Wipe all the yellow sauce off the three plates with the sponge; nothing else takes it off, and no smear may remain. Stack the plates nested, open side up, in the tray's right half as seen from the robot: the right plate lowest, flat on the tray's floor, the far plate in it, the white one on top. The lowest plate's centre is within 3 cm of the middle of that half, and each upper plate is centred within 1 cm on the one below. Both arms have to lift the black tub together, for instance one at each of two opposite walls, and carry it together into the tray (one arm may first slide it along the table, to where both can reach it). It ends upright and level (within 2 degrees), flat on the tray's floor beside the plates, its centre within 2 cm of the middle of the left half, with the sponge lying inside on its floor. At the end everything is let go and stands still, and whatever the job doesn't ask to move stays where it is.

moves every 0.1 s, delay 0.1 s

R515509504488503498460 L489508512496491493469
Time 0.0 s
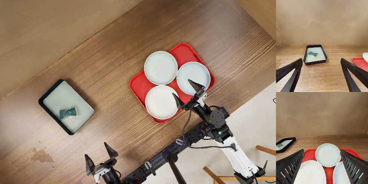C585 R546711274434504575575510566094 L452710207447504585585494553095

R529518509476506496460 L478516524493482485469
R537511509470507498460 L466526529489472478485
R532499505471503501471 L456517525491463479500
R527502504470499501483 L453501525496460482500
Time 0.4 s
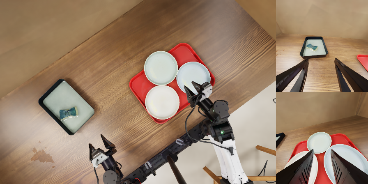C585 R562724279450540577587525543031 L447723217439531573574491566064

R525503505472497500500 L454498527498460483500
R527503508474497498500 L455497529500460483500
R530502513476498496500 L458498532501461483500
R535504517476500494500 L460498535503462484500
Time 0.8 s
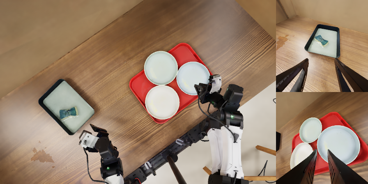C585 R573731279454570554588542522028 L435731226427557538543495590064

R539507519475501492500 L460498538504462485500
R544511520474503490500 L460500540504462486500
R548515520473504489500 L458502540503462486500
R550516519472505488500 L459504542503463487500
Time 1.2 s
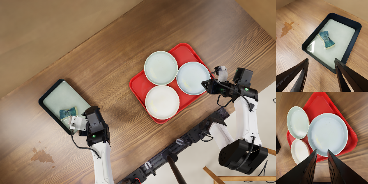C585 R585737283458587525590543502028 L426736236434575502509505599064

R552518518470506488500 L460507544503463487500
R538511514481504490500 L472504534507473493500
R525504511493502492500 L484500522511483499500
R513496507499501495500 L493494509509491501500
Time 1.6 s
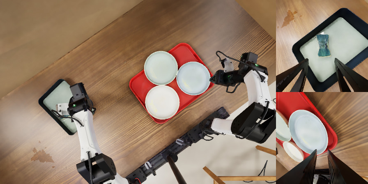C585 R595743286465594502593535488028 L417740246445582483482509598064

R509495507501501497500 L494491507507495502500
R507495507 L494492505505497502500
R506496507 L494492504504497502500
R504497506 L495493503503498502500
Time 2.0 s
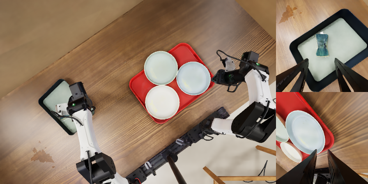C585 R597742286467594502594533488028 L417740247445582484479505598064

R502499503 L496495502
L498498501
L499498500
L499498500
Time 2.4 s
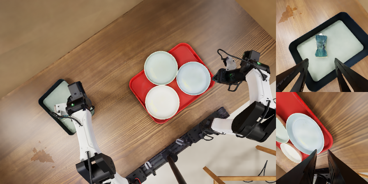C585 R598742287468595503594532488028 L416739247445582485477503597064

L499498500
L499498500
L499498500
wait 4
L493511494
L487524490500501500500
L483535484498502499500
L484539480495503497500
L486537487495504497500
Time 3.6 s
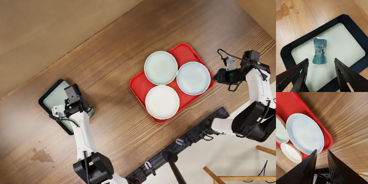C585 R598742288468595503594532488028 L410744246443581487475498597064

L488538491494504496500
L497535493493504495500
L503529493494504495500
L506519496496503496500
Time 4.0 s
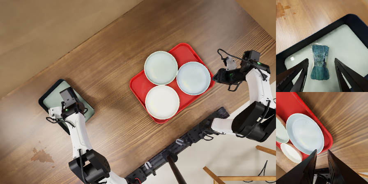C585 R598742288468595503594532488028 L404750244442581487476499597064

L507516496497503496500
L508516495497502496500
L508516495497502496500
L507514496497502496500
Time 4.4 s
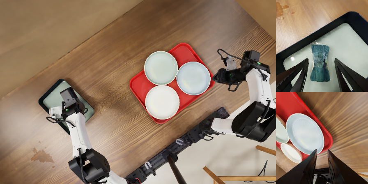C585 R598742287468595503594532488028 L405752243443581486478501597064

L505511499498501497500
L503508499
L502505499
hold
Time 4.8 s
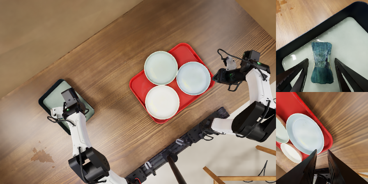C585 R598742287468595503594532488028 L405754243445582485478503598064

hold
hold
L500501500500500500495
L500503500500500500495
L500503500500500500492
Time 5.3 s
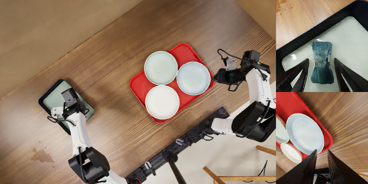C585 R598742287468595503594532488028 L406754243445582485479503598061

L500502501500500500492
L500501501500500500492
L500500501500500501492
L500499501501500501492
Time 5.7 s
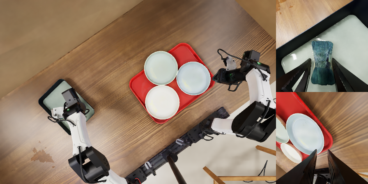C585 R598742288468595503594532488028 L406755243445582485479504598048

L500499501501500501492
L500499500500500500492
L500499500500500500492
L500498501500500500492
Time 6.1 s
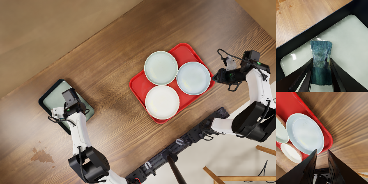C585 R598742288468595503594532488028 L406755243445582485479503598038

L500499501500500500492
L500498501500500500492
L499498500500500500495
L499498501500500500495
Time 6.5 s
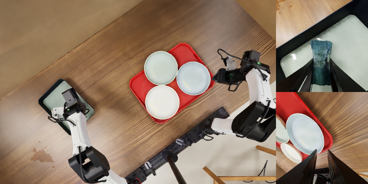C585 R598742288468595503594532488028 L406755243445582485479503598035

L501476502501500501506
L502454503
L508440508503503502500
L512430517507506504500
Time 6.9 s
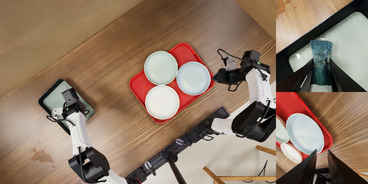C585 R598742288468595503594532488028 L407753240448583480479510597035

L538439527509518505500
L559454532510527504500
L578472528505534502500
L583485524502536500500
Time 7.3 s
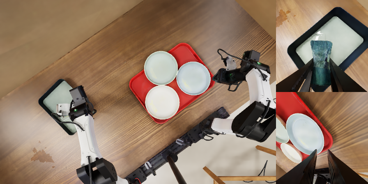C585 R598742288468595503594532488028 L421740248443582495498504600035

L582489522501537500500
L581488522501537500500
L580485523502536500500
L581485523502536500500
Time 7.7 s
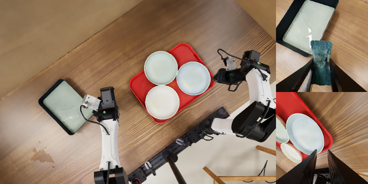C585 R598742288468595503594532488028 L449740256447583517537505593035

L581485523503536500500
L582486523503537499500
L582486522502537499500
L582486522502537499500
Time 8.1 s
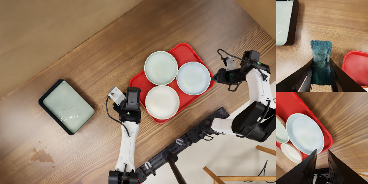C585 R598742288468595503594532488028 L480740265460583538574505567035

L583486524503537499500
L585486528503538498500
L587489531503538499500
L587493529502538499500
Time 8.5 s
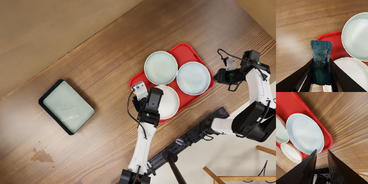C585 R598742288468595503594532488028 L504739270476583550592504539035

R498511498 L588494528501539499500
R497522496 L589493528502539498500
R494530493 L588492526502540498500
R490532488496500502500 L587495523501540499500
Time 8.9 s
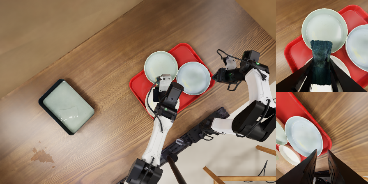C585 R598746289469595506594532488028 L535739281500583555600503496035

R489529492496500501500 L578500520501531499500
R488527495497500501500 L570505518501521498500
R489519494497500501500 L557510514501512498500
R491512491496500501500 L549512513502506497500
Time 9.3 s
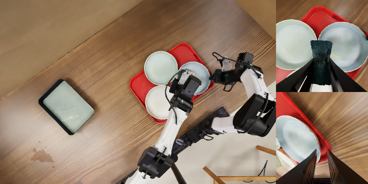C585 R597752289468595506594532488028 L555743286513584552596503472035

R494509491496500501500 L534515511502503497500
R494508491497499500500 L523517510502501497500
R495508491497499500500 L514519509502500497500
R495507491497499499500 L512519510503499497500
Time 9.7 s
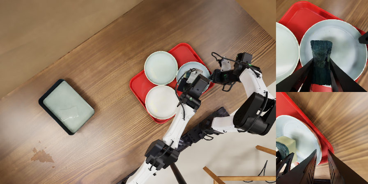C585 R596753289467594505593533487028 L565752288515585551594503467035

R497505493 L508509508502499497500
R499503496 L506503505502499497500
R500502498 L505502503
L504502502
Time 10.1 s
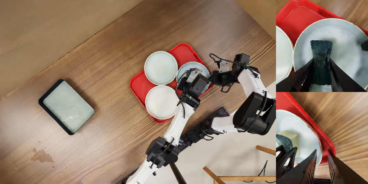C585 R595755287467595503594533487028 L567755290516584552594503467035

L503503500
L503503500
L503503500
L502503499
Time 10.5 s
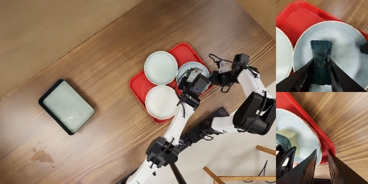C585 R595755287468595502594532487028 L567755290517583554595502468035

L502503499
L502502499
L501502498
L501502499
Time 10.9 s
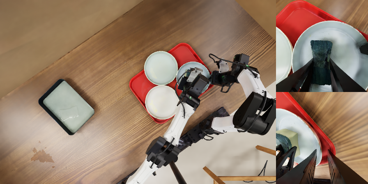C585 R595755287468595502594532487028 L568755290517583554595501468035

L501502499
L500502499
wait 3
R500500500500500501473
R500500500500500501473
R500500500500500501493
R502500500
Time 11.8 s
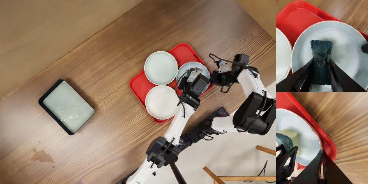C585 R594755287467594503593533487003 L568755290517583554595501468035

R502500500
R502500500
R502500500 L492505509
R502500500 L485509519
L487508515
L484509508
L490509494
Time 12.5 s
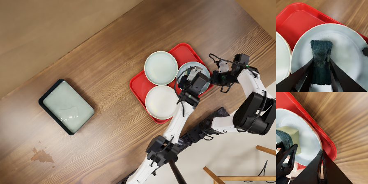C585 R594755287467594503593533487003 L568755293519582554594500467035

L496509482498499502500
L502509472497499503500
L506509468496499504500
L509509475496499503500
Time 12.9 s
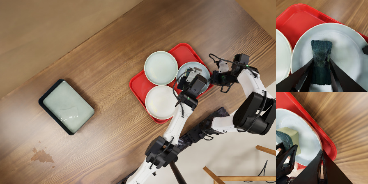C585 R594755287467594503593533487003 L568755290518580557595501468035

L509510483495500502500
L499511499495500502500
L492510513496500501500
L486510522
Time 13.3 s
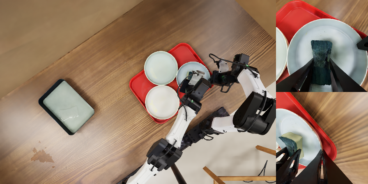C585 R594755287467594503593533487003 L570755288517582555595502468035

L480511525
L477511518
L477511510
L485512495498499503500
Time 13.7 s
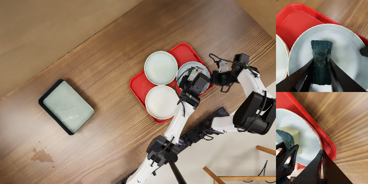C585 R594755287467594503593533487003 L569755293520582554594499466035

L492512482498499503500
L499511473497499504500
L505511468496498505500
L507510476496498504500
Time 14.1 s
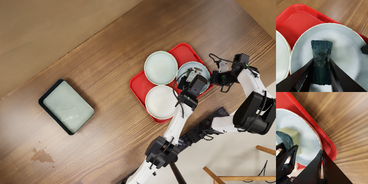C585 R594755287467594503593533487003 L568755291520580557594500467035

L507510483496499502500
L499510499495500502500
L490510511495500502500
L485510521497500501500
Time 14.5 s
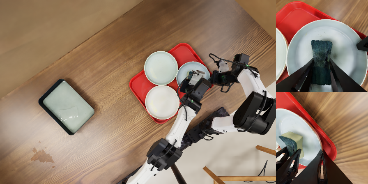C585 R594755287467594503593533487003 L570755288517582555595502468035

L480511525
L477511518
L477511510
L485511495498499503500
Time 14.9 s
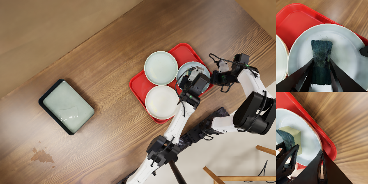C585 R594755287467594503593533487003 L570755292520582554594499466035

L491512483498498503500
L497511474497498504500
L503511468496498504500
R500500500500500499524 L502495480496498503500
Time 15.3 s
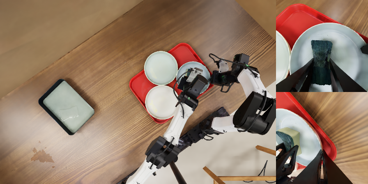C585 R594755287467594503593533487003 L568755290518580557595501468035

R500500500500500499524 L500479491495499502500
R504486499500500500516 L496463503496500501500
R508472499 L496450515
R497467511504495501510 L479454524506500498500
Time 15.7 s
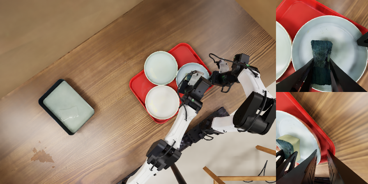C585 R596753285467594498593532485026 L568752285514587548594503467035

R484468524509489500510 L458460529510500499500
R462476533510481501505 L434467528510500501500
R445482537509476503500 L424459527511500502500
R438487539508474504500 L424451527513501503500
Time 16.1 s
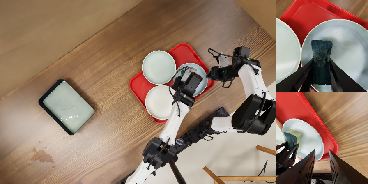C585 R588745295470595501595530503035 L553753291513585550595504468035

R435491536506475506500 L426453526514502504500
R435492535505475506500 L425457524513502505500
R434490536506474506500 L424459522512502505500
R434490536506474506500 L448459517511502504500
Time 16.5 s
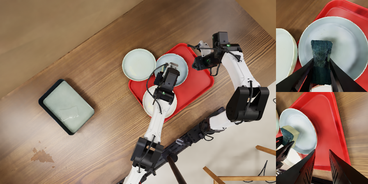C585 R568743308468595498590531531035 L529751298510582556595509469035

R434491535506473506500 L473458512510503502500
R454494522504481505500 L493457508509503501500
R475496509502489505500 L498457508509502500500
R490496499500495504500 L498457508509501500500
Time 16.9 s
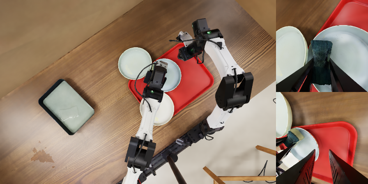C585 R554742317467594495581531550035 L522752299509582556594511468035

R493496499500497504500 L498457508509501500500
R493497499499498504500 L499459508508500499500
R493497499499498504500 L499468506507500499500
R494498500500498503500 L499482504504500499500
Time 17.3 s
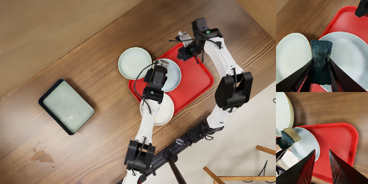C585 R553742317466594495579532552035 L523744300510579561594513468035

R496499499 L500494502
R498500499
L499503501
L499502501
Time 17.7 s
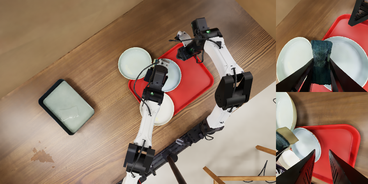C585 R552741317464593494578533553035 L523740301511577563594513468035

L500502501
L500502501
L500502501
L500502501
L500502501
hold
L500502501
L500503500
L500504500
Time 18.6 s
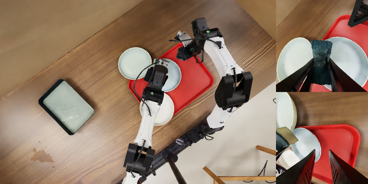C585 R552741317464593494578533553035 L523740301511577563594513468035

L499504500
L499455500508500498500
L499407499518500496500
L497406485518500496500
L495418470515500496500
L493463455506500498500
L493504447498500501500
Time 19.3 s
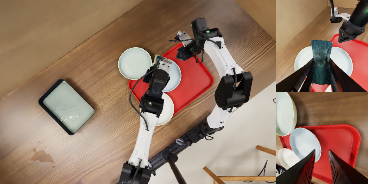C585 R552741317464593494578533553035 L521712296514563576594514470035

R482499502499503499500 L493520444494500502500
R465498504499504498500 L492514444496499501500
R451496506499507497500 L494500446
R450494508499509496500 L494494446501499499500
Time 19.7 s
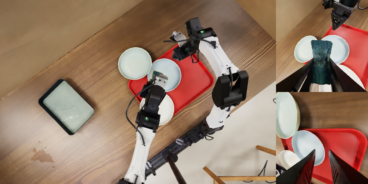C585 R542741317465594493577533554035 L518720278513569571594514469035

R452494510498512495500 L493497445
R454495511498513495500 L493501445
R454496511498513495500 L493526445493498502500
R454496510499513495500 L492549445487498504500
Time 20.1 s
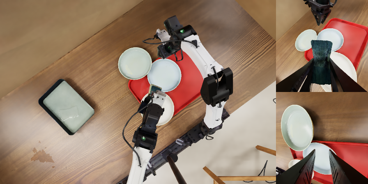C585 R526740319468595493581531550035 L516719263514569571594513468035

R471497509500511496500 L494544462488498504500
R488498507500509498500 L495528476493498503500
R502497506500507498500 L498507490
R505497507501505499500 L498505492
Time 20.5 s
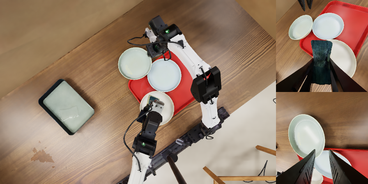C585 R515740320471596494585529544035 L515729253511577563594513467035

R505498507501504499500 L499505492
R505498506501504499500 L499504493
R504498505 L499502494
R503499504 L499499497
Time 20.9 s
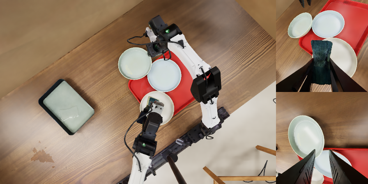C585 R515740320472596494586528542035 L514731252510577562594514468035

R502499504 L499498499
R501499502
hold
hold
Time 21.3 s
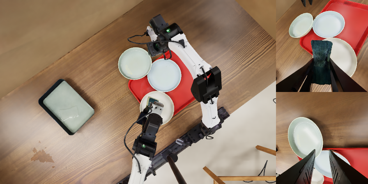C585 R516739321472596496587527541035 L514730251510577563594514469035

hold
R498515498
R496529496502499500500
R494539494
R495540490497499497500
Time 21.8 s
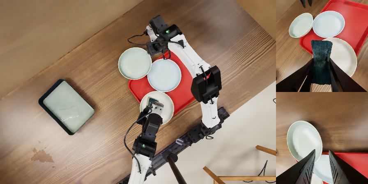C585 R515743323470596499587527541035 L514730251510577563594514469035

R494526492497499498500
R495518490497499498500
R496510490
R496507491
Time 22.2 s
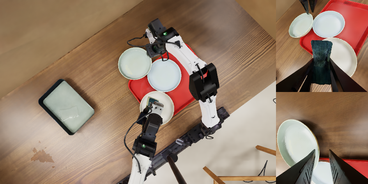C585 R515750323472596498588527540035 L514730251510577563594514469035

R496507491
R496507491
R497506492
R499504495
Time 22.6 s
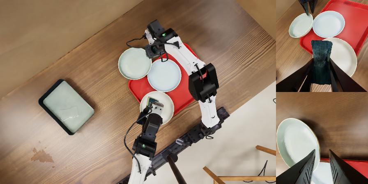C585 R514751321472596497587526541035 L514730251510577563594514469035

R501502498
R501500500
hold
hold
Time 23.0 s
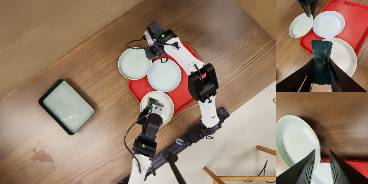C585 R514752321473596496587526541035 L514730251510577563594514469035

hold
R500499501500500501465
R500499501500500501466
R500499501500500500488
hold
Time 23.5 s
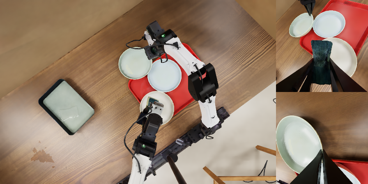C585 R513752321472596496587527541003 L514730251510577563594514469035

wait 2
R498479504505500503498
R497459507509500505498
R497444505510500508498
R497432504511499511498
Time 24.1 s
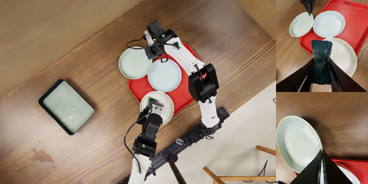C585 R513748322471596500587526542003 L514730251510577563594514469035

R502432499510499512498
R507439493508499512498
R522463486504500509498
R533481484502501507498
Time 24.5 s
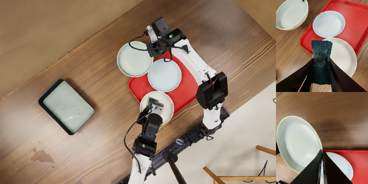C585 R515732321463593508585530544003 L514730251510577563594514469035

R540494482501501505498
R541497482501500504498
R540496481502499504498
R539495482503499505498
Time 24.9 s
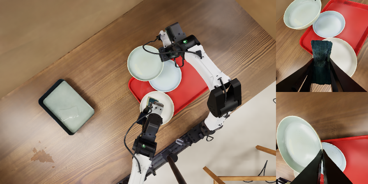C585 R529735315464593507587530540003 L514730251510577563594514469035

R538496482503499505498
R537499482502499505498
R533500483502498504498
R530501484502497504498
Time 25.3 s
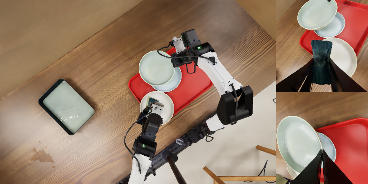C585 R545739308465593506588531537003 L514730251510577563594514469035

R526502486502497504498
R524504487502497504498
R513500492502497505498
R503495496503497505498
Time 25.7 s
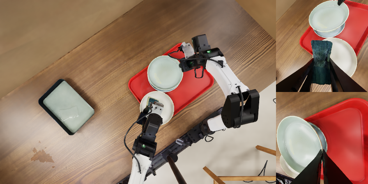C585 R555744304465594504588531536003 L514730251510577563594514469035

R496490499504497505498
R496490499504498505498
R496489499503498505498
R496489500503498505498
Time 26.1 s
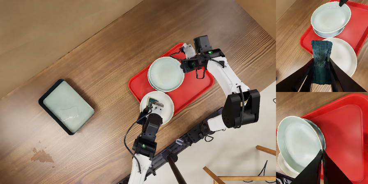C585 R554744304464593504587532538003 L514730251510577563594514469035

R497491500503499504498
R498495500
hold
hold
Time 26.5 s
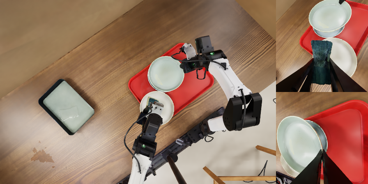C585 R554741304461592506585534539003 L514730251510577563594514469035

hold
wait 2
R500509501
R498518502
R498522500499500497498 L506503520498500498500
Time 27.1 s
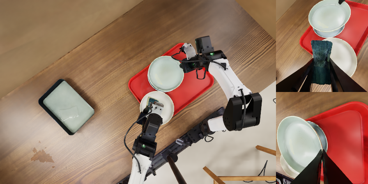C585 R553742305460591509585534540003 L514730251510577563594514469035

R499525498498500495498 L512506540497499497500
R501527497497501494498 L518508558496499495500
R501527495497501494498 L519509562496499494500
R500522495497501495498 L517509562496498493500
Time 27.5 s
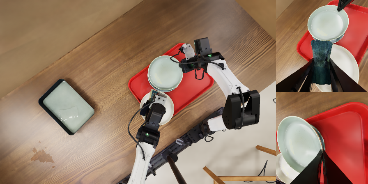C585 R553747306461592511586531541003 L520733265512579561594511468035

R500516495496501496498 L517508562496498492500
R500512496496501496498 L516511558495498492500
R499511496496501497498 L515514555495498492500
R499511496497501497498 L513518546496498493500
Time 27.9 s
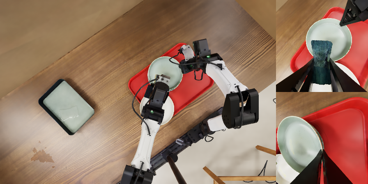C585 R554748306462592511586530541003 L525736282515580558595505468035

R499511496496500497498 L511522538496498493500
R500508497497500497498 L507526524497498495500
R501504499 L504529515498498496500
L503531510498498497500
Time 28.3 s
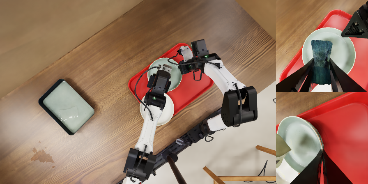C585 R554751305464593509587529540003 L528742292519581556595500469035

L502533508498498498500
L501529504497498499500
L500522501497498499500
L499516500497499499500
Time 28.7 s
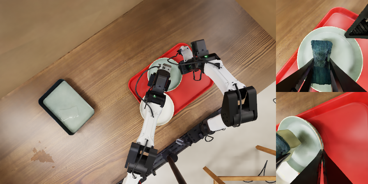C585 R554751305465593509587529540003 L529747294519580557595499469035

L499515500497499499500
L499515499496499499500
L499515499496499499500
L499513500497499500500
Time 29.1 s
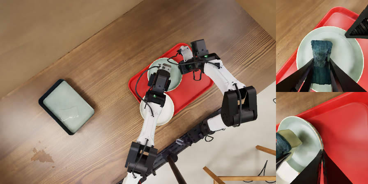C585 R554751305465593509587529540003 L530748294520580556595498470035

L499507500
L499500502
L499496503
L499496503
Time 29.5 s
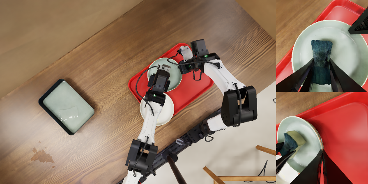C585 R554751305465593509587529540003 L529752294519582554595497470035

L499496503
L499498502
L499498501
L500499501
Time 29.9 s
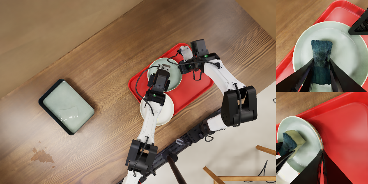C585 R554751305465593509587529540003 L529751294519581555595497470035

hold
L493507510501500500500
L486516519502500500500
L485517514
L489513504
L500512486
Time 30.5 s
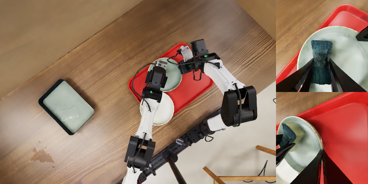C585 R554751305465593509587529540003 L526752299520580557596496472035

L507512475
L513513465497501502500
L517511460496501503500
L518511468495501503500
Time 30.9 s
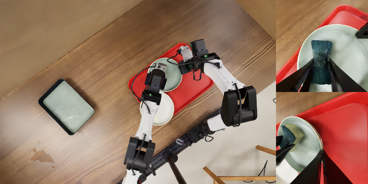C585 R554751305466594509587528541003 L527753296520578560596497472035

L516511477495501502500
L504511493496501502500
L495511505496501502500
L488511514497501502500
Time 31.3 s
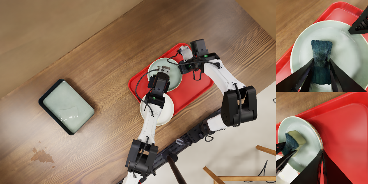C585 R554751305466594509587528541003 L530753294520579558596497472035

L485512520
L483513510497501502500
L486514500497502502500
L497514484497502503500
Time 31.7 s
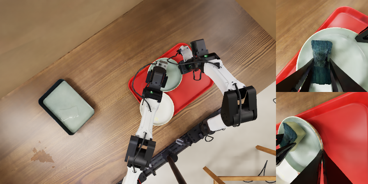C585 R554751305466594509587528540003 L527753300521579558596495471035

L504514473498501503500
L511513464497501503500
L515512458495501503500
L517512468495501503500
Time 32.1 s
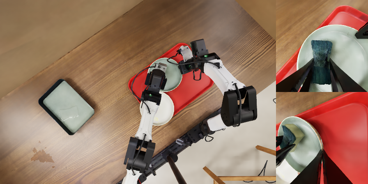C585 R554751305466594509587528540003 L527753297521577560596496471035

L515512477495501503500
L504512493495500502500
L495512505496500502500
L489511515497501502500
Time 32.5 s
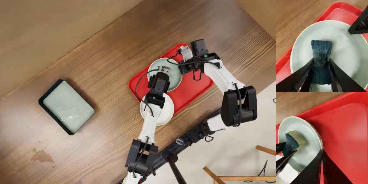C585 R554751305466594509587528540003 L530753294520579558596497471035

L484512519498501502500
L483513510497501502500
L486514500497502502500
L497514484497502503500
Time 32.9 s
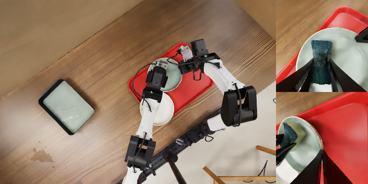C585 R554751305466593508587528540003 L527753300521579558596495471035

L504514473497501503500
L511514464497501503500
L515513459495501503500
L515485472500501502500
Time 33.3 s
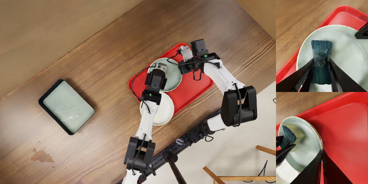C585 R554751305465593508587529540003 L527753297521577560596496471035

L511457486505501500500
L505438497508500499500
L502422505512500497500
R502501500 L501405505516500496500
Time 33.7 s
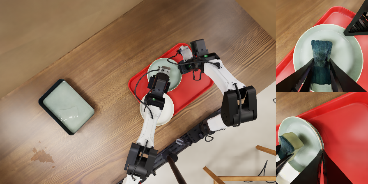C585 R553751305464593508587530540003 L530747293521578559595496470035

R502501500 L501394502519500496500
R502501500 L499421480512500499500
R502501500 L497453462505500502500
R502501500 L493488446497500506500
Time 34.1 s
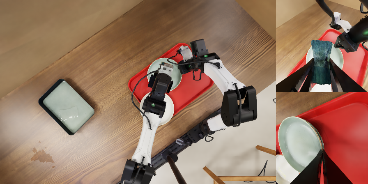C585 R553751305464593508587530540003 L529723292524568569595497470035

R502501500 L493511440492500508500
R502501500 L494514439492500508500
R502501500 L493507440494499508500
L491501440495499507500
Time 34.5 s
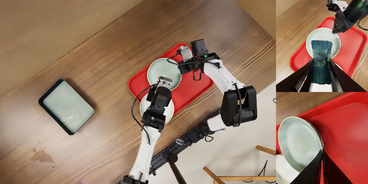C585 R553751305464593508587530540003 L527728272519578560595500470035

L490500441495498507500
L489518440491498509500
L489536439487498511500
L491531456490498509500
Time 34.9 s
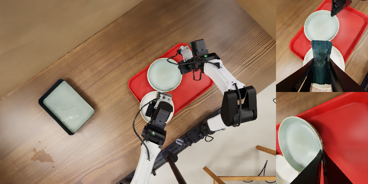C585 R553751305465593508587529540003 L525732256514584552595504469035

L493515475495498506500
L495498492501499503500
L496497493
L497496493
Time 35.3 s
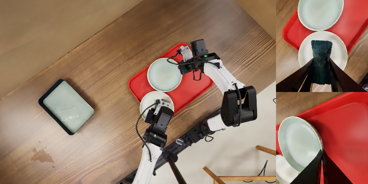C585 R553751305465593508587529540003 L523738249509589545595506470035

L497496493
L497497494
L498498496
L499500497
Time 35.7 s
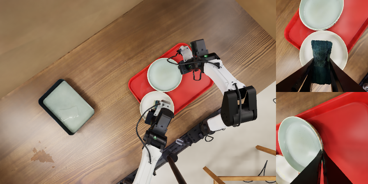C585 R553751305465593508587529540003 L523737247508588546595508470035

hold
hold
hold
hold
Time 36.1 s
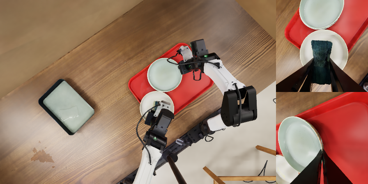C585 R553751305465593508587529540003 L523737247507588546595508470035

R500500500500500500524
R500500500500500500524
R500500500500500500516
R499499502
R499498502
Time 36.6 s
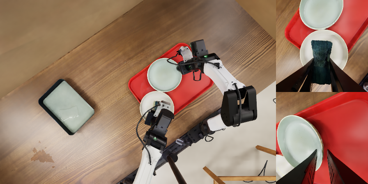C585 R554752304465593508587529540026 L523737247507588546595508470035

R499498502
R505478503503501501500
R509457503506501501500
R508450496506500502500
R504452495506499503500
R497472478500498503500
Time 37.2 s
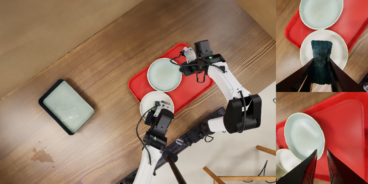C585 R556743300466594507587529539026 L523737247507588546595508470035

R490487464496497503500
R486496452492497504500
R483502442488497504500
R482503442487498504500
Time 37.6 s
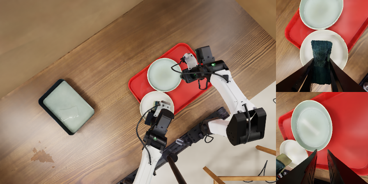C585 R555740288465594502586531540026 L523737247507588546595508470035

R482502442487499505500
R483506441485500504500
R485511438482500502500
R489507457486501502500
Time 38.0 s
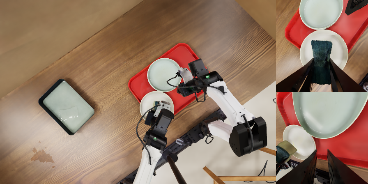C585 R551743269464592487584538539026 L523737247507588546595508470035

R492501477491503502500
R494496493496503502500
R495496494498502502500
R496496495
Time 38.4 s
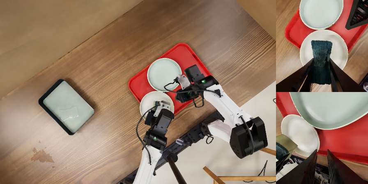C585 R550744262464591480585541534026 L523737247507588546595508470035

R496497495
R497498496
R498499496
R499499498
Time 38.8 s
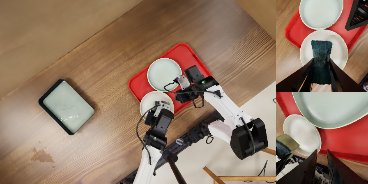C585 R549744262463590479584542533026 L523737247507588547595508470035

hold
hold
hold
R496514495499499501500 L500516503499500499500
R491527489 L499532505498499499500
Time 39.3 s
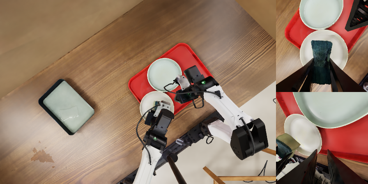C585 R548744261462590479584543533026 L523737247508587548595508470035

R487533489 L498543501496500500500
R486532491497501499500 L496552495493500502500
R491521495497502499500 L494540494493500502500
R497511497497503499500 L495525496495500501500
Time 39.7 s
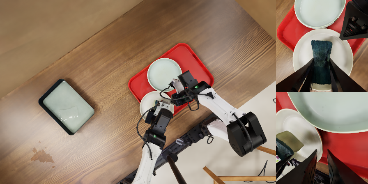C585 R544753258462590478583544535026 L523746248508587548595508470035

R499505500498502499500 L496514499497500501500
R499503502 L497512499497500501500
R499503502 L496512499496500501500
R499503502 L496512499496500501500
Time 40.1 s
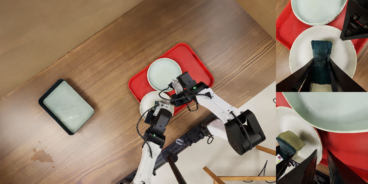C585 R544754257462590477584544533026 L523748248508588548595508470035

R499502502 L497511499497500501500
R499501502 L499507500
R499500502 L500503500
R499500502
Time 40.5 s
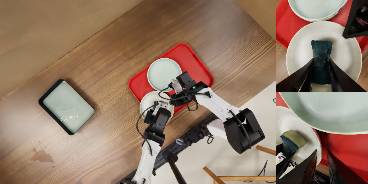C585 R544755257462590477584544532026 L522751247507589545595508470035

R499499502
R499499502
R499499502
R499499502
R499499502
R499499502
R499499502
R499499502501500500475
R499499502501500500475
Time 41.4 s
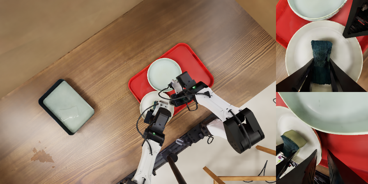C585 R544755257462590477584544532008 L522751247507589545595508469035

R499499502501500500493
R502501501
R502501501
R502501501
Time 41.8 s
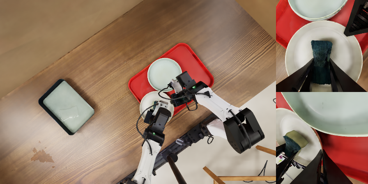C585 R543755257461589477583545532003 L522751247507589545595508469035

L488504502
L475508503501500501500
L477509499
L486509491498501502500
L504508482497502502500
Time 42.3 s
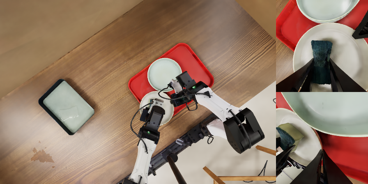C585 R543755257461589477583545532003 L517751250508588548595507471035

L515508475497501502500
L524509475497500502500
L531510475497500501500
L522511481496499501500
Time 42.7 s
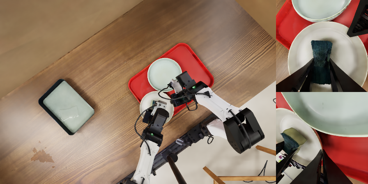C585 R543755257461589477583545532003 L522751248507587549595509469035

L510511487496498501500
L491511496496498501500
L478509501497498501500
L470508504497499502500
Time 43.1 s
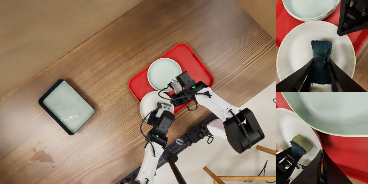C585 R543755257461589477583545532003 L526752246509587548595507469035

L463508506497499503500
L471508499497500504500
L481508493497501504500
L500509483496501503500
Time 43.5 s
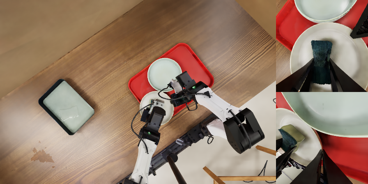C585 R543755257461589477583545532003 L518752250509587548595506471035

L512510476496501503500
L522510474496500503500
L529511474496500502500
L522511479496499501500
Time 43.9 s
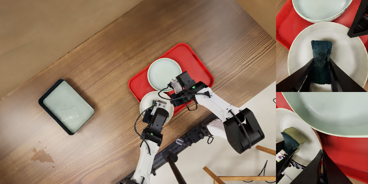C585 R543755257461589477583545532003 L523752248507587550595509469035

L511512485495498501500
L491511493495498501500
L478509499496498501500
L470508502496500502500
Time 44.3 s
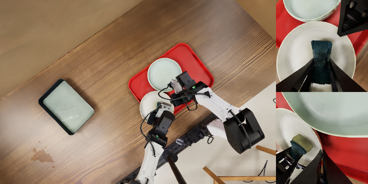C585 R543755257461589477583544533003 L526752247510587548595506469035

L462507505496500503500
L469507499496500504500
L480508492496500504500
L500508483497501504500
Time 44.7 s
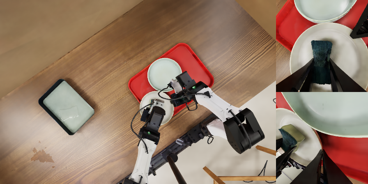C585 R543755258461589477583544533003 L518752250510587548595506470035

L513509475496500503500
L521510474496499503500
L529510474496499502500
L519491485500500499500
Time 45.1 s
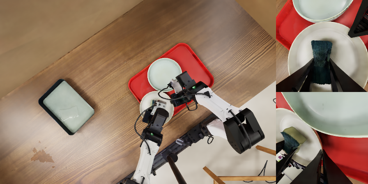C585 R543755258461589477583544533003 L522752248507587550595509470035

L504472497504499497500
L495453508508499495500
L495437517513499493500
L497445518512500493500
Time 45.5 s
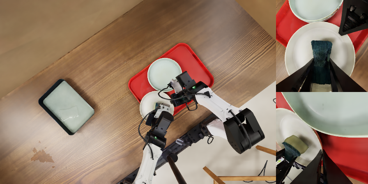C585 R543755258461589477584544533003 L524747246508586550595508470035

L501460513509501495500
L503478505505501498500
L503485502503501498500
L503484503504501498500
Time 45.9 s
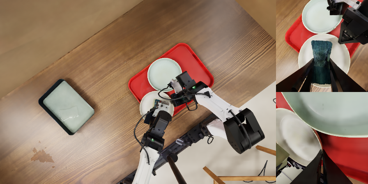C585 R543755258461589477584544533003 L523739250510583555596507472035

L503484503504501498500
L503485503503501499500
L502488503503500499500
L502493502
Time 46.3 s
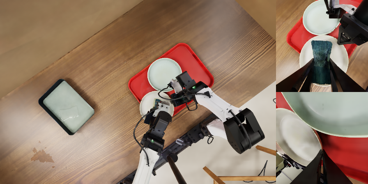C585 R543755258461589477584544533003 L523737250511581557595507471035

L501498500
hold
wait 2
L478487500501494499500
L456474501502489498500
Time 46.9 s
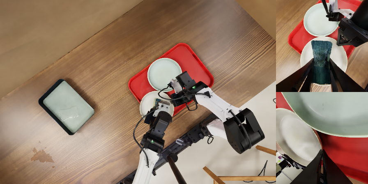C585 R543755258461589477584544533003 L523735250512581558596506472035

L433479501501484498500
L424493501499482499500
R501496495 L420511496495483500500
R501491491 L419522491492485500500
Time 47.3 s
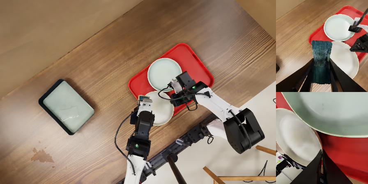C585 R543755258462590478584544533003 L498726254500577563600505494035

R501479492 L418522489492486499500
R498469491499500501498 L419519490494486498500
R492457496503500500498 L420520491494487498500
R483446506508500501498 L421521493494487497500
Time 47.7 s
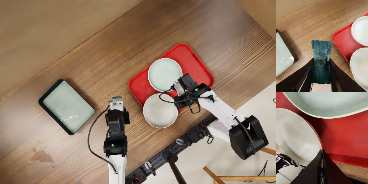C585 R549750253472593477588534534003 L468727252487579560599504516035

R480447520509501503498 L421521497494487497500
R483454528507502504498 L421516501495487497500
R490471540503500505498 L421515501496487497500
R494483552500499507498 L420516500496487496500
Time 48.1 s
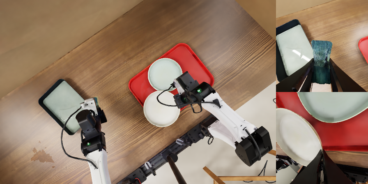C585 R548739259478596486589526538003 L442729252479580556595503532035

R497490559499496509498 L425522499496488496500
R496490560500493510498 L429526500496489496500
R494490561501492512498 L443536500496494496500
R494490562501492512498 L454544499497498496500
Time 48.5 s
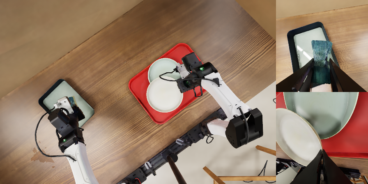C585 R553739281480597484589525538003 L413733252470581550587502549035

R494492558501493512498 L469550499497501496500
R494493556501494512498 L480551500497502496500
R493496549501496511498 L492550500497503497500
R492498546502497511498 L498549500498503497500
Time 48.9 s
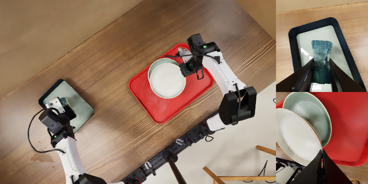C585 R556740296479596482587526542003 L404743252470581550587502549035

R489496529501498510498 L502540496497502496500
R486492517501499510498 L507537490495501494500
R485489508501500510498 L508533489494501494500
R484489508501501511498 L507530489495501495500
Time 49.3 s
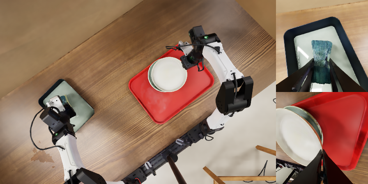C585 R558742303480596482585526545003 L402746254469580552588502548035

R484489507501502511498 L507530490495500495500
R484489507501502511498 L507530490495500494500
R484491506500502510498 L506526491495500495500
R486493503499502509498 L504515494497500497500
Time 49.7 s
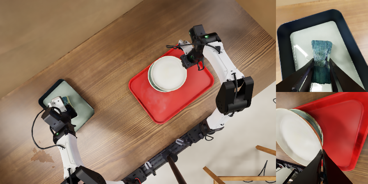C585 R556740305477596484585528545003 L404752252472582549588501548035

R489496500498501507498 L502505497
R492499498498501505498
R495499499499501503498
R498499500
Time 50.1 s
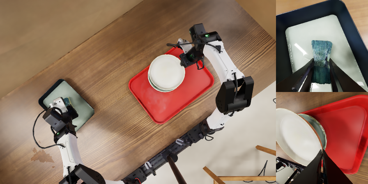C585 R554739305472594483583533545003 L404754252473583549588501548035

hold
hold
hold
hold
L500500500500500500528
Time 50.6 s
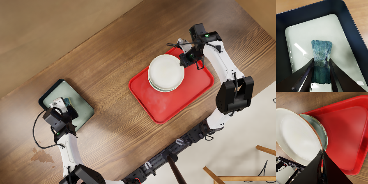C585 R554739305471594483583534544003 L404754252473583548588501548035

L500500500500500500528
L500500500500500500515
hold
hold
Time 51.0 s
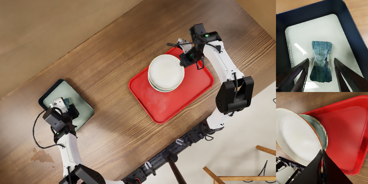C585 R554739305470594483583534544003 L404754252473583548588501548062

hold
R501509498 L504488493
R501517497500501500498 L508476486
R501523493 L508464481
R503525488496501499498 L503448483505500504500
R502525489496500499498 L480450482497493495500
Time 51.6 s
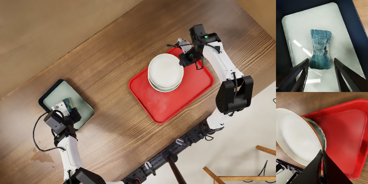C585 R553742307470594486583533544003 L408752246477586545588499548062

R502525489496500499498 L464462477486485484500
R502519489496500499498 L440468482481479480477
R502513488496500499498 L431479486480477480477
R502509490496500499498 L448491492487482489489
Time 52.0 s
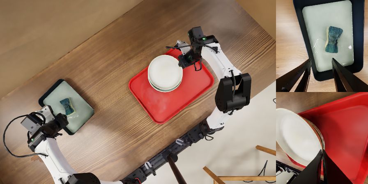C585 R553747306470594486583533544003 L397739234500598518577488563040

R502508490496500499498 L466498501496489501500
R502508490497500499498 L487494503500495504500
R502508491497500499498 L493489505501497505500
R501507492 L496491504500498504500
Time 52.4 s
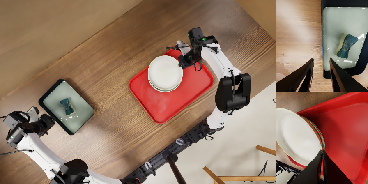C585 R554748305470594485584534543003 L389741233501599515571489570040

R501504496 L497492503500498503500
R500503497 L497492503500499503500
R500502499 L497493503500499503500
L498495503
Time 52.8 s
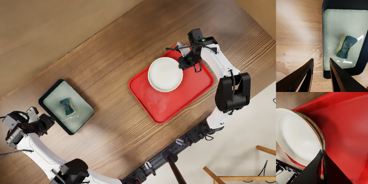C585 R554749304470594483584534543003 L388740234499599515570490571040

L500497502
L500498501
hold
hold
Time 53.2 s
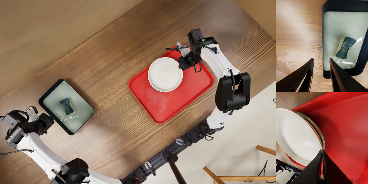C585 R554749304471594483584534543003 L388739234498599514570491571040

hold
R500500500500500500520
R500500499500500500520
R500500500500500500514
hold
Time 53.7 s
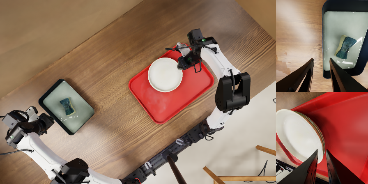C585 R554749304471594483584534543021 L388739234498599514570491571040

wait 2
R503488502
R507477503
R503477503501513495500
R498480507505527491500
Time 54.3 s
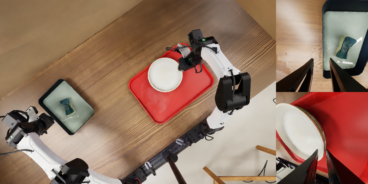C585 R555748302472594479585535540022 L388739234498599514570491571040

R494483503505538486500
R492486494503544484500
R492491491501548483500
R495494490501550483500
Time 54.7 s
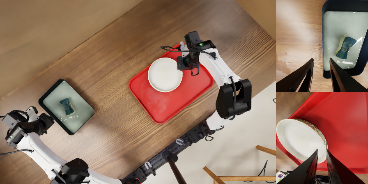C585 R553746302479597490597522511022 L388739234498599514570491571040

R496494492502552483500 L503511500504499505500
R497493493503552482500 L507522500509499510500
R499497497504541486479 L513524496507499507500
R501503500505531490479 L514517497504498503500
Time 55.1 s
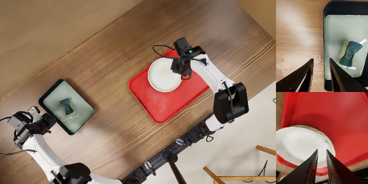C585 R549747298494600494594504466014 L387746235490597520570492571040

R504510501504519494494 L505514504503499502500
R503515501503510496500 L501515507
R502511499501505497500 L501510505
R502506498500502497500 L503509502
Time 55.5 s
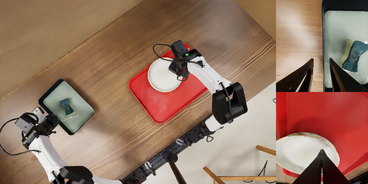C585 R550751298498600498585500448000 L388750236486596524570493571040

R501502499501501497500 L504510501
L504510501
L504510501
L504510501
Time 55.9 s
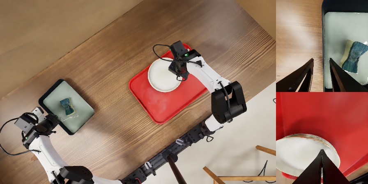C585 R550752298499600497584499446000 L387750236486596524570493571040

L504510500
L505510499
L504509498
L503507499
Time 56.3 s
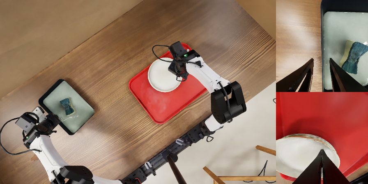C585 R550752298501600498584498446000 L388751236486596524570492571040

L501504500
hold
hold
hold
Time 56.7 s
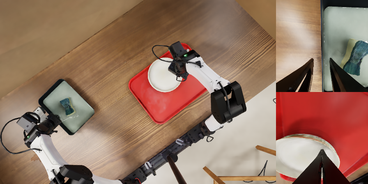C585 R550752298501600498584498447000 L388753236487596523570492571040

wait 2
L500499501500500500461
L500499501500500500461
L499498501500500500485
L497499498
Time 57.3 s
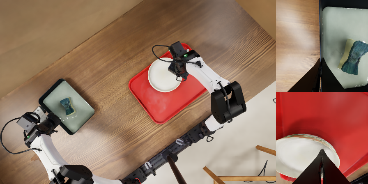C585 R550752298501600498584498447000 L389753237489596525570490571003

L497499498
L497499498
R511499502 L501499498498500499497
R522499505 L504500499497500496497
R531499507 L513500500498501497497
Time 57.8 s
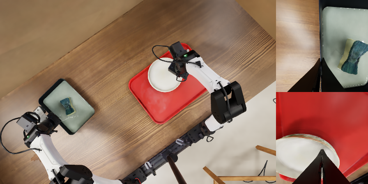C585 R552753298501600497584497446000 L390752237490597524570489571003

R536497510 L520501500
R538496510 L534501499499503499498
R537494511502497500500 L546499499498505499497
R537494511502497500500 L551499500498506499498
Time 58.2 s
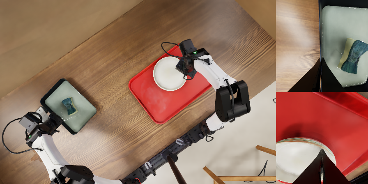C585 R562754300500600496583498445000 L395753237491596525569488571003

R537494510502496500500 L551499499498506499498
R538494510502496500500 L549499496498505500498
R538494510502497500500 L549499495498505500498
R538494510502497499500 L548499494498505500498
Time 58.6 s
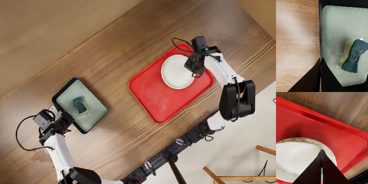C585 R572754303499600496583498445000 L408753238493596525572487569003

R537494510502497499500 L548498494498505500498
R533494510502496499500 L547498494498505500498
R529494511502496499500 L547498494498504501498
R519493510502497499500 L547498494499504501498
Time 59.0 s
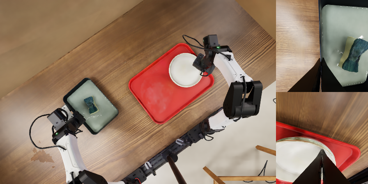C585 R583754304499600496584499445000 L424753239494597525574487566003

R512493510503497499500 L547498494499504501498
R506486510503498499500 L545497494499504501498
R503478508 L544497494499504501498
R502461509503500499500 L542497493499503501498
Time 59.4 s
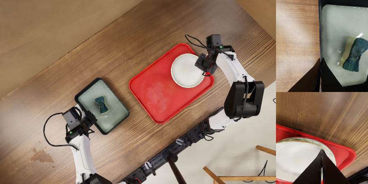C585 R584753304499600494585498447000 L438753239495597525577488563003

R502447512505500499500 L541497494499503501498
R486448509508494500539 L536498494500502502498
R469457502509488501539 L531499494500502503498
R447473488506480502523 L522500492500501505498
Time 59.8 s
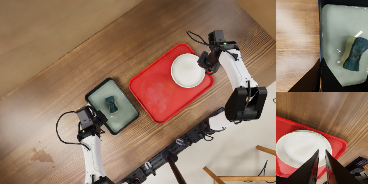C585 R582742303500600494586497450027 L449753240496597525578488561003

R436483481504476503500 L515501492500501506498
R431490473502475504500 L508501491499501506498
R431494468501475504500 L504501490499501505498
R431494468501476504500 L502501490498501505498
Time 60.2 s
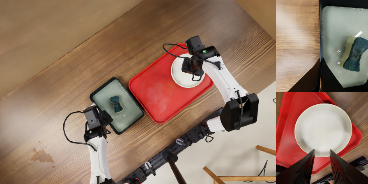C585 R560739296501600497597499477039 L453753240494596527579488560003

R430493468500476505500 L501501490498501504498
R429494470500476505500 L500501490498501504498
R427494473500476506500 L500501490498501504498
R424494475500476506500 L500501491498501504498
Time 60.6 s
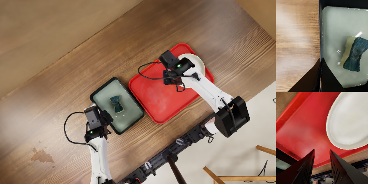C585 R534739282500600496599500512039 L454753240493596527578488561003

R424495475500476506500 L498501492498502504498
R423495474500475505500 L497501494498502504498
R424495474499475505500 L496501496498502503497
R424495473499474505500 L496501497498502503497
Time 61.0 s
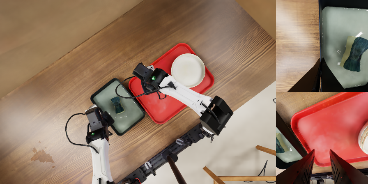C585 R509739273497600497592504539039 L455753239493596527578489561003

R425495472499473505500 L496501497498502503497
R449495482499481504500 L496500497498502503497
R473495492499489503500 L496500498498502503497
R491494501499495502500 L496500499499501503497
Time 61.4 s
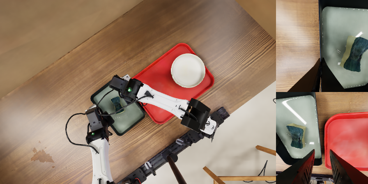C585 R492740265496600496582506557039 L455753239492596527579489561004

R494493505499498503500 L496500499
R495494504 L496500499
R495495504 L497500498
R496496504 L497500499
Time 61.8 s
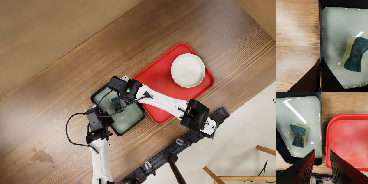C585 R491739265495600495580506560039 L455753239492596527579490560004

R498498503 L497500499
L497500499
L498500499
L498500499
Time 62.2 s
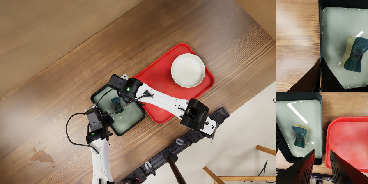C585 R490738265494600494580508560039 L454753239492596527580490560004

L498501499
L498501499
L498501499
L498501499
L498501499
L499501499
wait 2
R504515499
R507530498
R508540496
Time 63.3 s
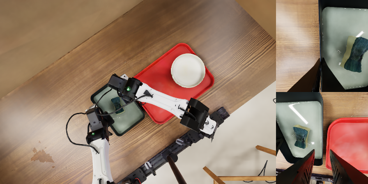C585 R489740266493600495580509560039 L454753238491596527580491559004

R507539495499500496500
R504526496499500497500
R507518495499500497500
R507510495
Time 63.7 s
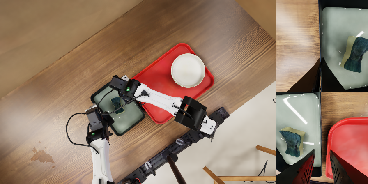C585 R490749266493600495580508560039 L454753238491596527580491559004

R506507495
R506506495
R506506496
R505504497
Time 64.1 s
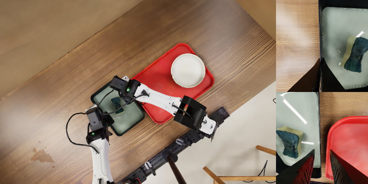C585 R491751265495600494580508560039 L454753238491596527580491559004

R502501498
hold
R500498500
R500497500
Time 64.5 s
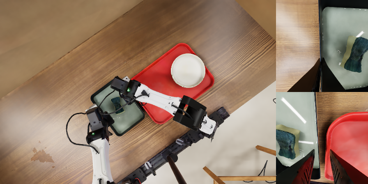C585 R492752265495600494580508560039 L454753238491596527580491560004

R499497500
R499497500
R499497500
R499497500
R499497500
R499497500
R496497499500500501484
R494497497500500500484
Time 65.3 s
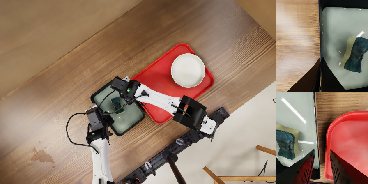C585 R492752265495600494580507559032 L454753238491596526580491560004

R494497497500500500469
R494497498500499501477
R496497502502499500494
R498498505
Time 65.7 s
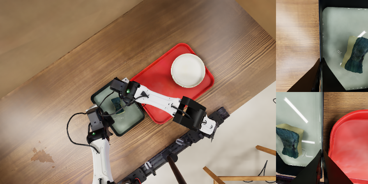C585 R490752263494599492580510560004 L454753238490596526580493559004

R498498505
R498498505
R497492504 L499491501
R495486504 L498482500
R494472504 L497466502
R492461507503501501497 L494452506504500500496
R488446511506500505497 L491444511507500501496
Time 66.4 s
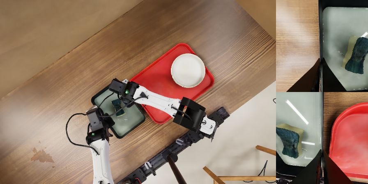C585 R491748260497599489580509560004 L455750235491597521580494560005

R487437512508501507497 L491442512507501501496
R499440515508501507497 L502449516507501500496
R509443518509501508497 L513457519507501500496
R525456522509501507497 L527469523507500499496
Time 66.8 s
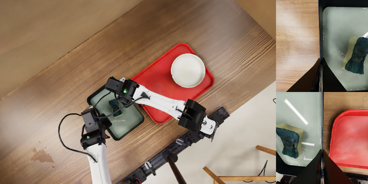C585 R490735261496599489580510559004 L454736236490597521580496560005

R536466527508500506497 L539478526507499498496
R546478526506499505497 L548487525505499497496
R549487525505498504498 L551492523504498497495
R550492525505498503498 L552495523503498497495
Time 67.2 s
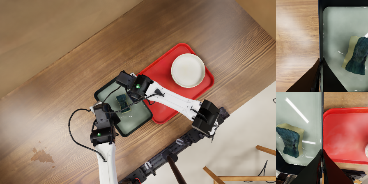C585 R501731266494599491580510559004 L465733241488596524581495559006

R551496526505499502498 L553498524502498496495
R552499526504499501498 L554499524502498496495
R553501525504499500498 L554500523502498496495
R552503524503498500498 L553500522502498496495
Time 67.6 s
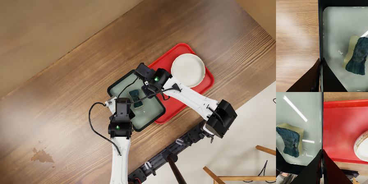C585 R517732272493599491580511559003 L481734247487596525581495559006

R551506523503499499498 L552502521501498495495
R547510521503499499498 L548505519501498495495
R544514518503499498498 L545508517500498495495
R540516517503499498498 L542511515500498494495
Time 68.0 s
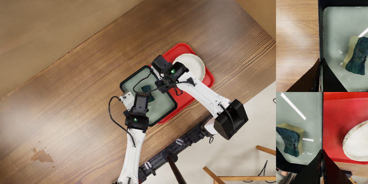C585 R533736278492599490580513559003 L497738253485595526581497559006

R538517516503499497498 L540512515501498494495
R528510512504499497498 L530507511501498493495
R519504509504499497498 L520500507501498493495
R512499507505499497498 L513496506500498493495
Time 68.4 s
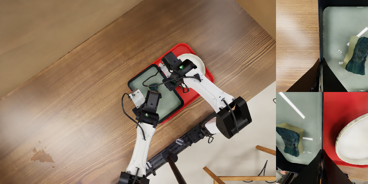C585 R540741280492599489579514559003 L503742256484595526581497559006

R511498507505500497498 L512495506500499493495
R511498506504500497498 L512495506500499493495
R512498506504500497498 L513495505500499492495
R510498505504500497498 L512496504500499492495
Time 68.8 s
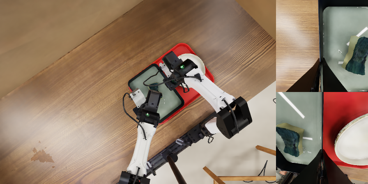C585 R540741281491599490579514559003 L504742257483595526581498559006

R508499504504500497498 L512497502500499492495
R505500503503499497498 L510498501500499492495
R504501503502499497498 L509498501500499493495
R503501503502499497498 L508498501500499493495
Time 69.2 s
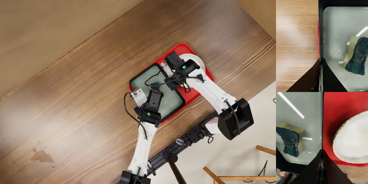C585 R542740281491599491580512559003 L505741257484595527581497558006

R503501503502499498498 L507498501500499494495
R502501503 L506497500500499494495
R501501502 L505497501500500496495
R500501502 L503496501500500497495
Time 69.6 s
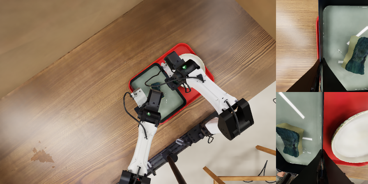C585 R542740281493599492579511560004 L506742257488596525580495559005

L503496502
L502497502
L502497502
L502498501
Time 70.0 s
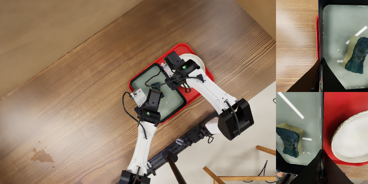C585 R542740281493599492579510561004 L507742257489596525580494560005

L501498501
L501498501
L501498501
L501498501
L501498501
L501498501
L501498501
L501498501
L501498501
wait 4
R502512498 L504510498
R505523497 L506521497
R505528495 L503528494
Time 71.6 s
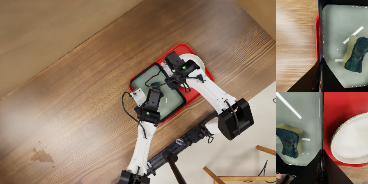C585 R542743283492600496579508561005 L507742258489596527580492560004

R506528490495500498496 L503533490
R504524492495500498496 L501529491
R502521493494500499496 L500526492
R502515493495500499496 L499520492
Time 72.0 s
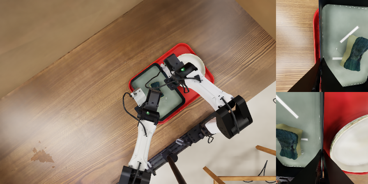C585 R543749283493600497579507561005 L507748258490596527579492560003

R502510492495501499496 L499515492
R503508491495501499496 L499512492
R503507491495501499496 L499512492
R502507491495501500496 L499512492
R502507492495501500496 L499512492
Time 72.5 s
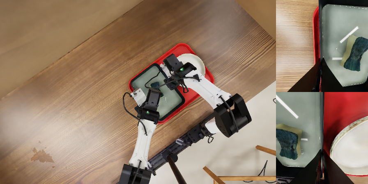C585 R543750284493600497579507562005 L507749258490596527579491560003

R502506492495501500496 L498511492
R501504493496501500496 L497509493
R500504494496501501496 L497508494498500503497
R499503494496501501496 L497506494498500503497
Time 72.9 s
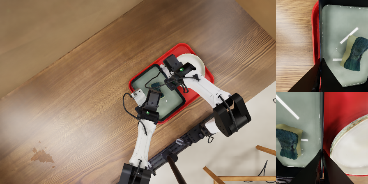C585 R543751283495600496579507561005 L508751257492596526579490560003

R499502495497501501496 L496505496499500503497
R499502495497501501496 L496504497499500503497
R499502496497500502496 L496503497499500503498
R498501496497500502496 L496503498499500503497
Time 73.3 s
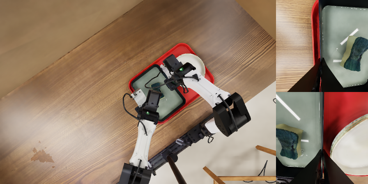C585 R543751283495600495579507561005 L508751257492596526579490560003

R498501496497500502496 L496502498499500503497
R498501497 L496502498
R498499498 L496501500
R498499499 L496501500
R498499499 L496501500
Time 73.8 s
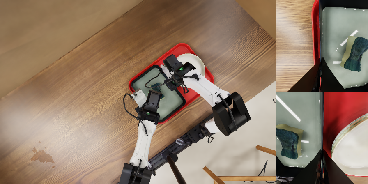C585 R544751282495600493579508561005 L508751257491596526579491560004

R498499499 L497501500
R498499499 L497501500
R498499499 L497501500
R498499499 L497501500
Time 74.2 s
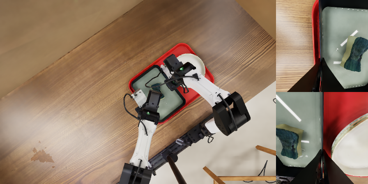C585 R544751282494600493579509561005 L508751257491596526579491560004

L497501500
L497501500
L498501500
L498501500
L498501500
L498501500
L498501500
R499499500501500500517 L499501500500500501521
R499499500501500500517 L499501500500500501521
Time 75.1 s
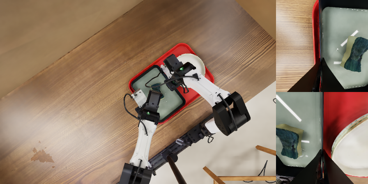C585 R543751282494600492579510560006 L507752256489596526580493560007

R500500501501499500512 L504499502501499497514
R499499500 L511497504502499491500
L512497502501499490500
L512497502501499491500
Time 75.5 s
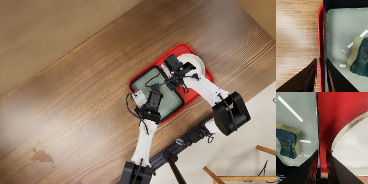C585 R544751282494600493580509559020 L505753255481595524581501559023

R496489502503498503500 L513487504504499490512
R495479506507499505500 L513477506506499490512
R493464509512499509507 L512462508510500490509
R492452511516499511507 L512447511514500489500
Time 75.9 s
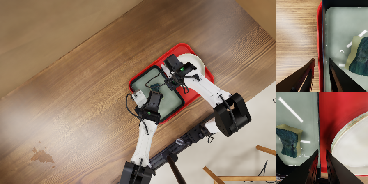C585 R543748283491600498580508560023 L506751256484595526580497559036

R492447510517499512515 L511437511517500489500
R494447508517499512512 L510435509517500489500
R496453505515499511506 L509444506515501490500
R497458503513499510500 L509451504513501491500
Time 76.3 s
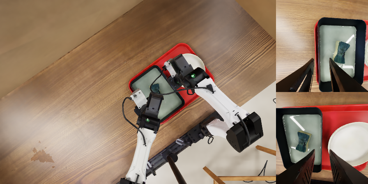C585 R541733286480597514579507561037 L506736259488591539580485558038

R498474501508499506500 L509467502509501492500
R498487500504499503500 L508478501505501493500
R499494500 L508486501503501494500
R499495500 L509487501503502494500
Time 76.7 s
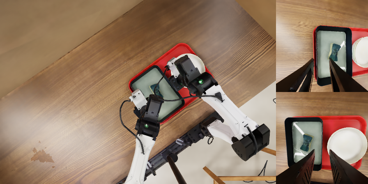C585 R541726287475594522578507562037 L507729259490589545579480557038

R499495500 L508487501503502494500
R499495500 L508487501503502494500
R499495500 L507487501503501495500
R499496500 L505490501503501496500
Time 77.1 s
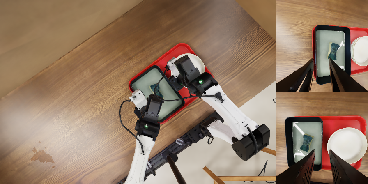C585 R541726287474594523578506562037 L508728259493589545579477557038

R499497500 L503494501
R499498500 L502498501
hold
hold
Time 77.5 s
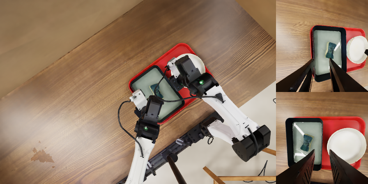C585 R541725287474594523578506562037 L509726260496588547579474556038

hold
hold
hold
hold
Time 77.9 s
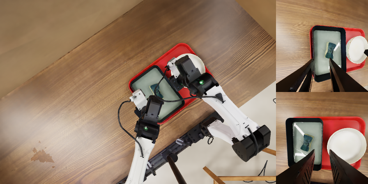C585 R541725287474594523578506562037 L509726260496588548579474555038

hold
hold
hold
hold
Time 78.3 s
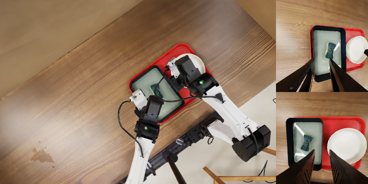C585 R541725286474594523578507562037 L509726260496588548579474555038

hold
hold
hold
hold
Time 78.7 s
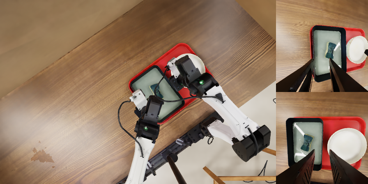C585 R541725286474594523578507562037 L509726260496588547579474556038

done
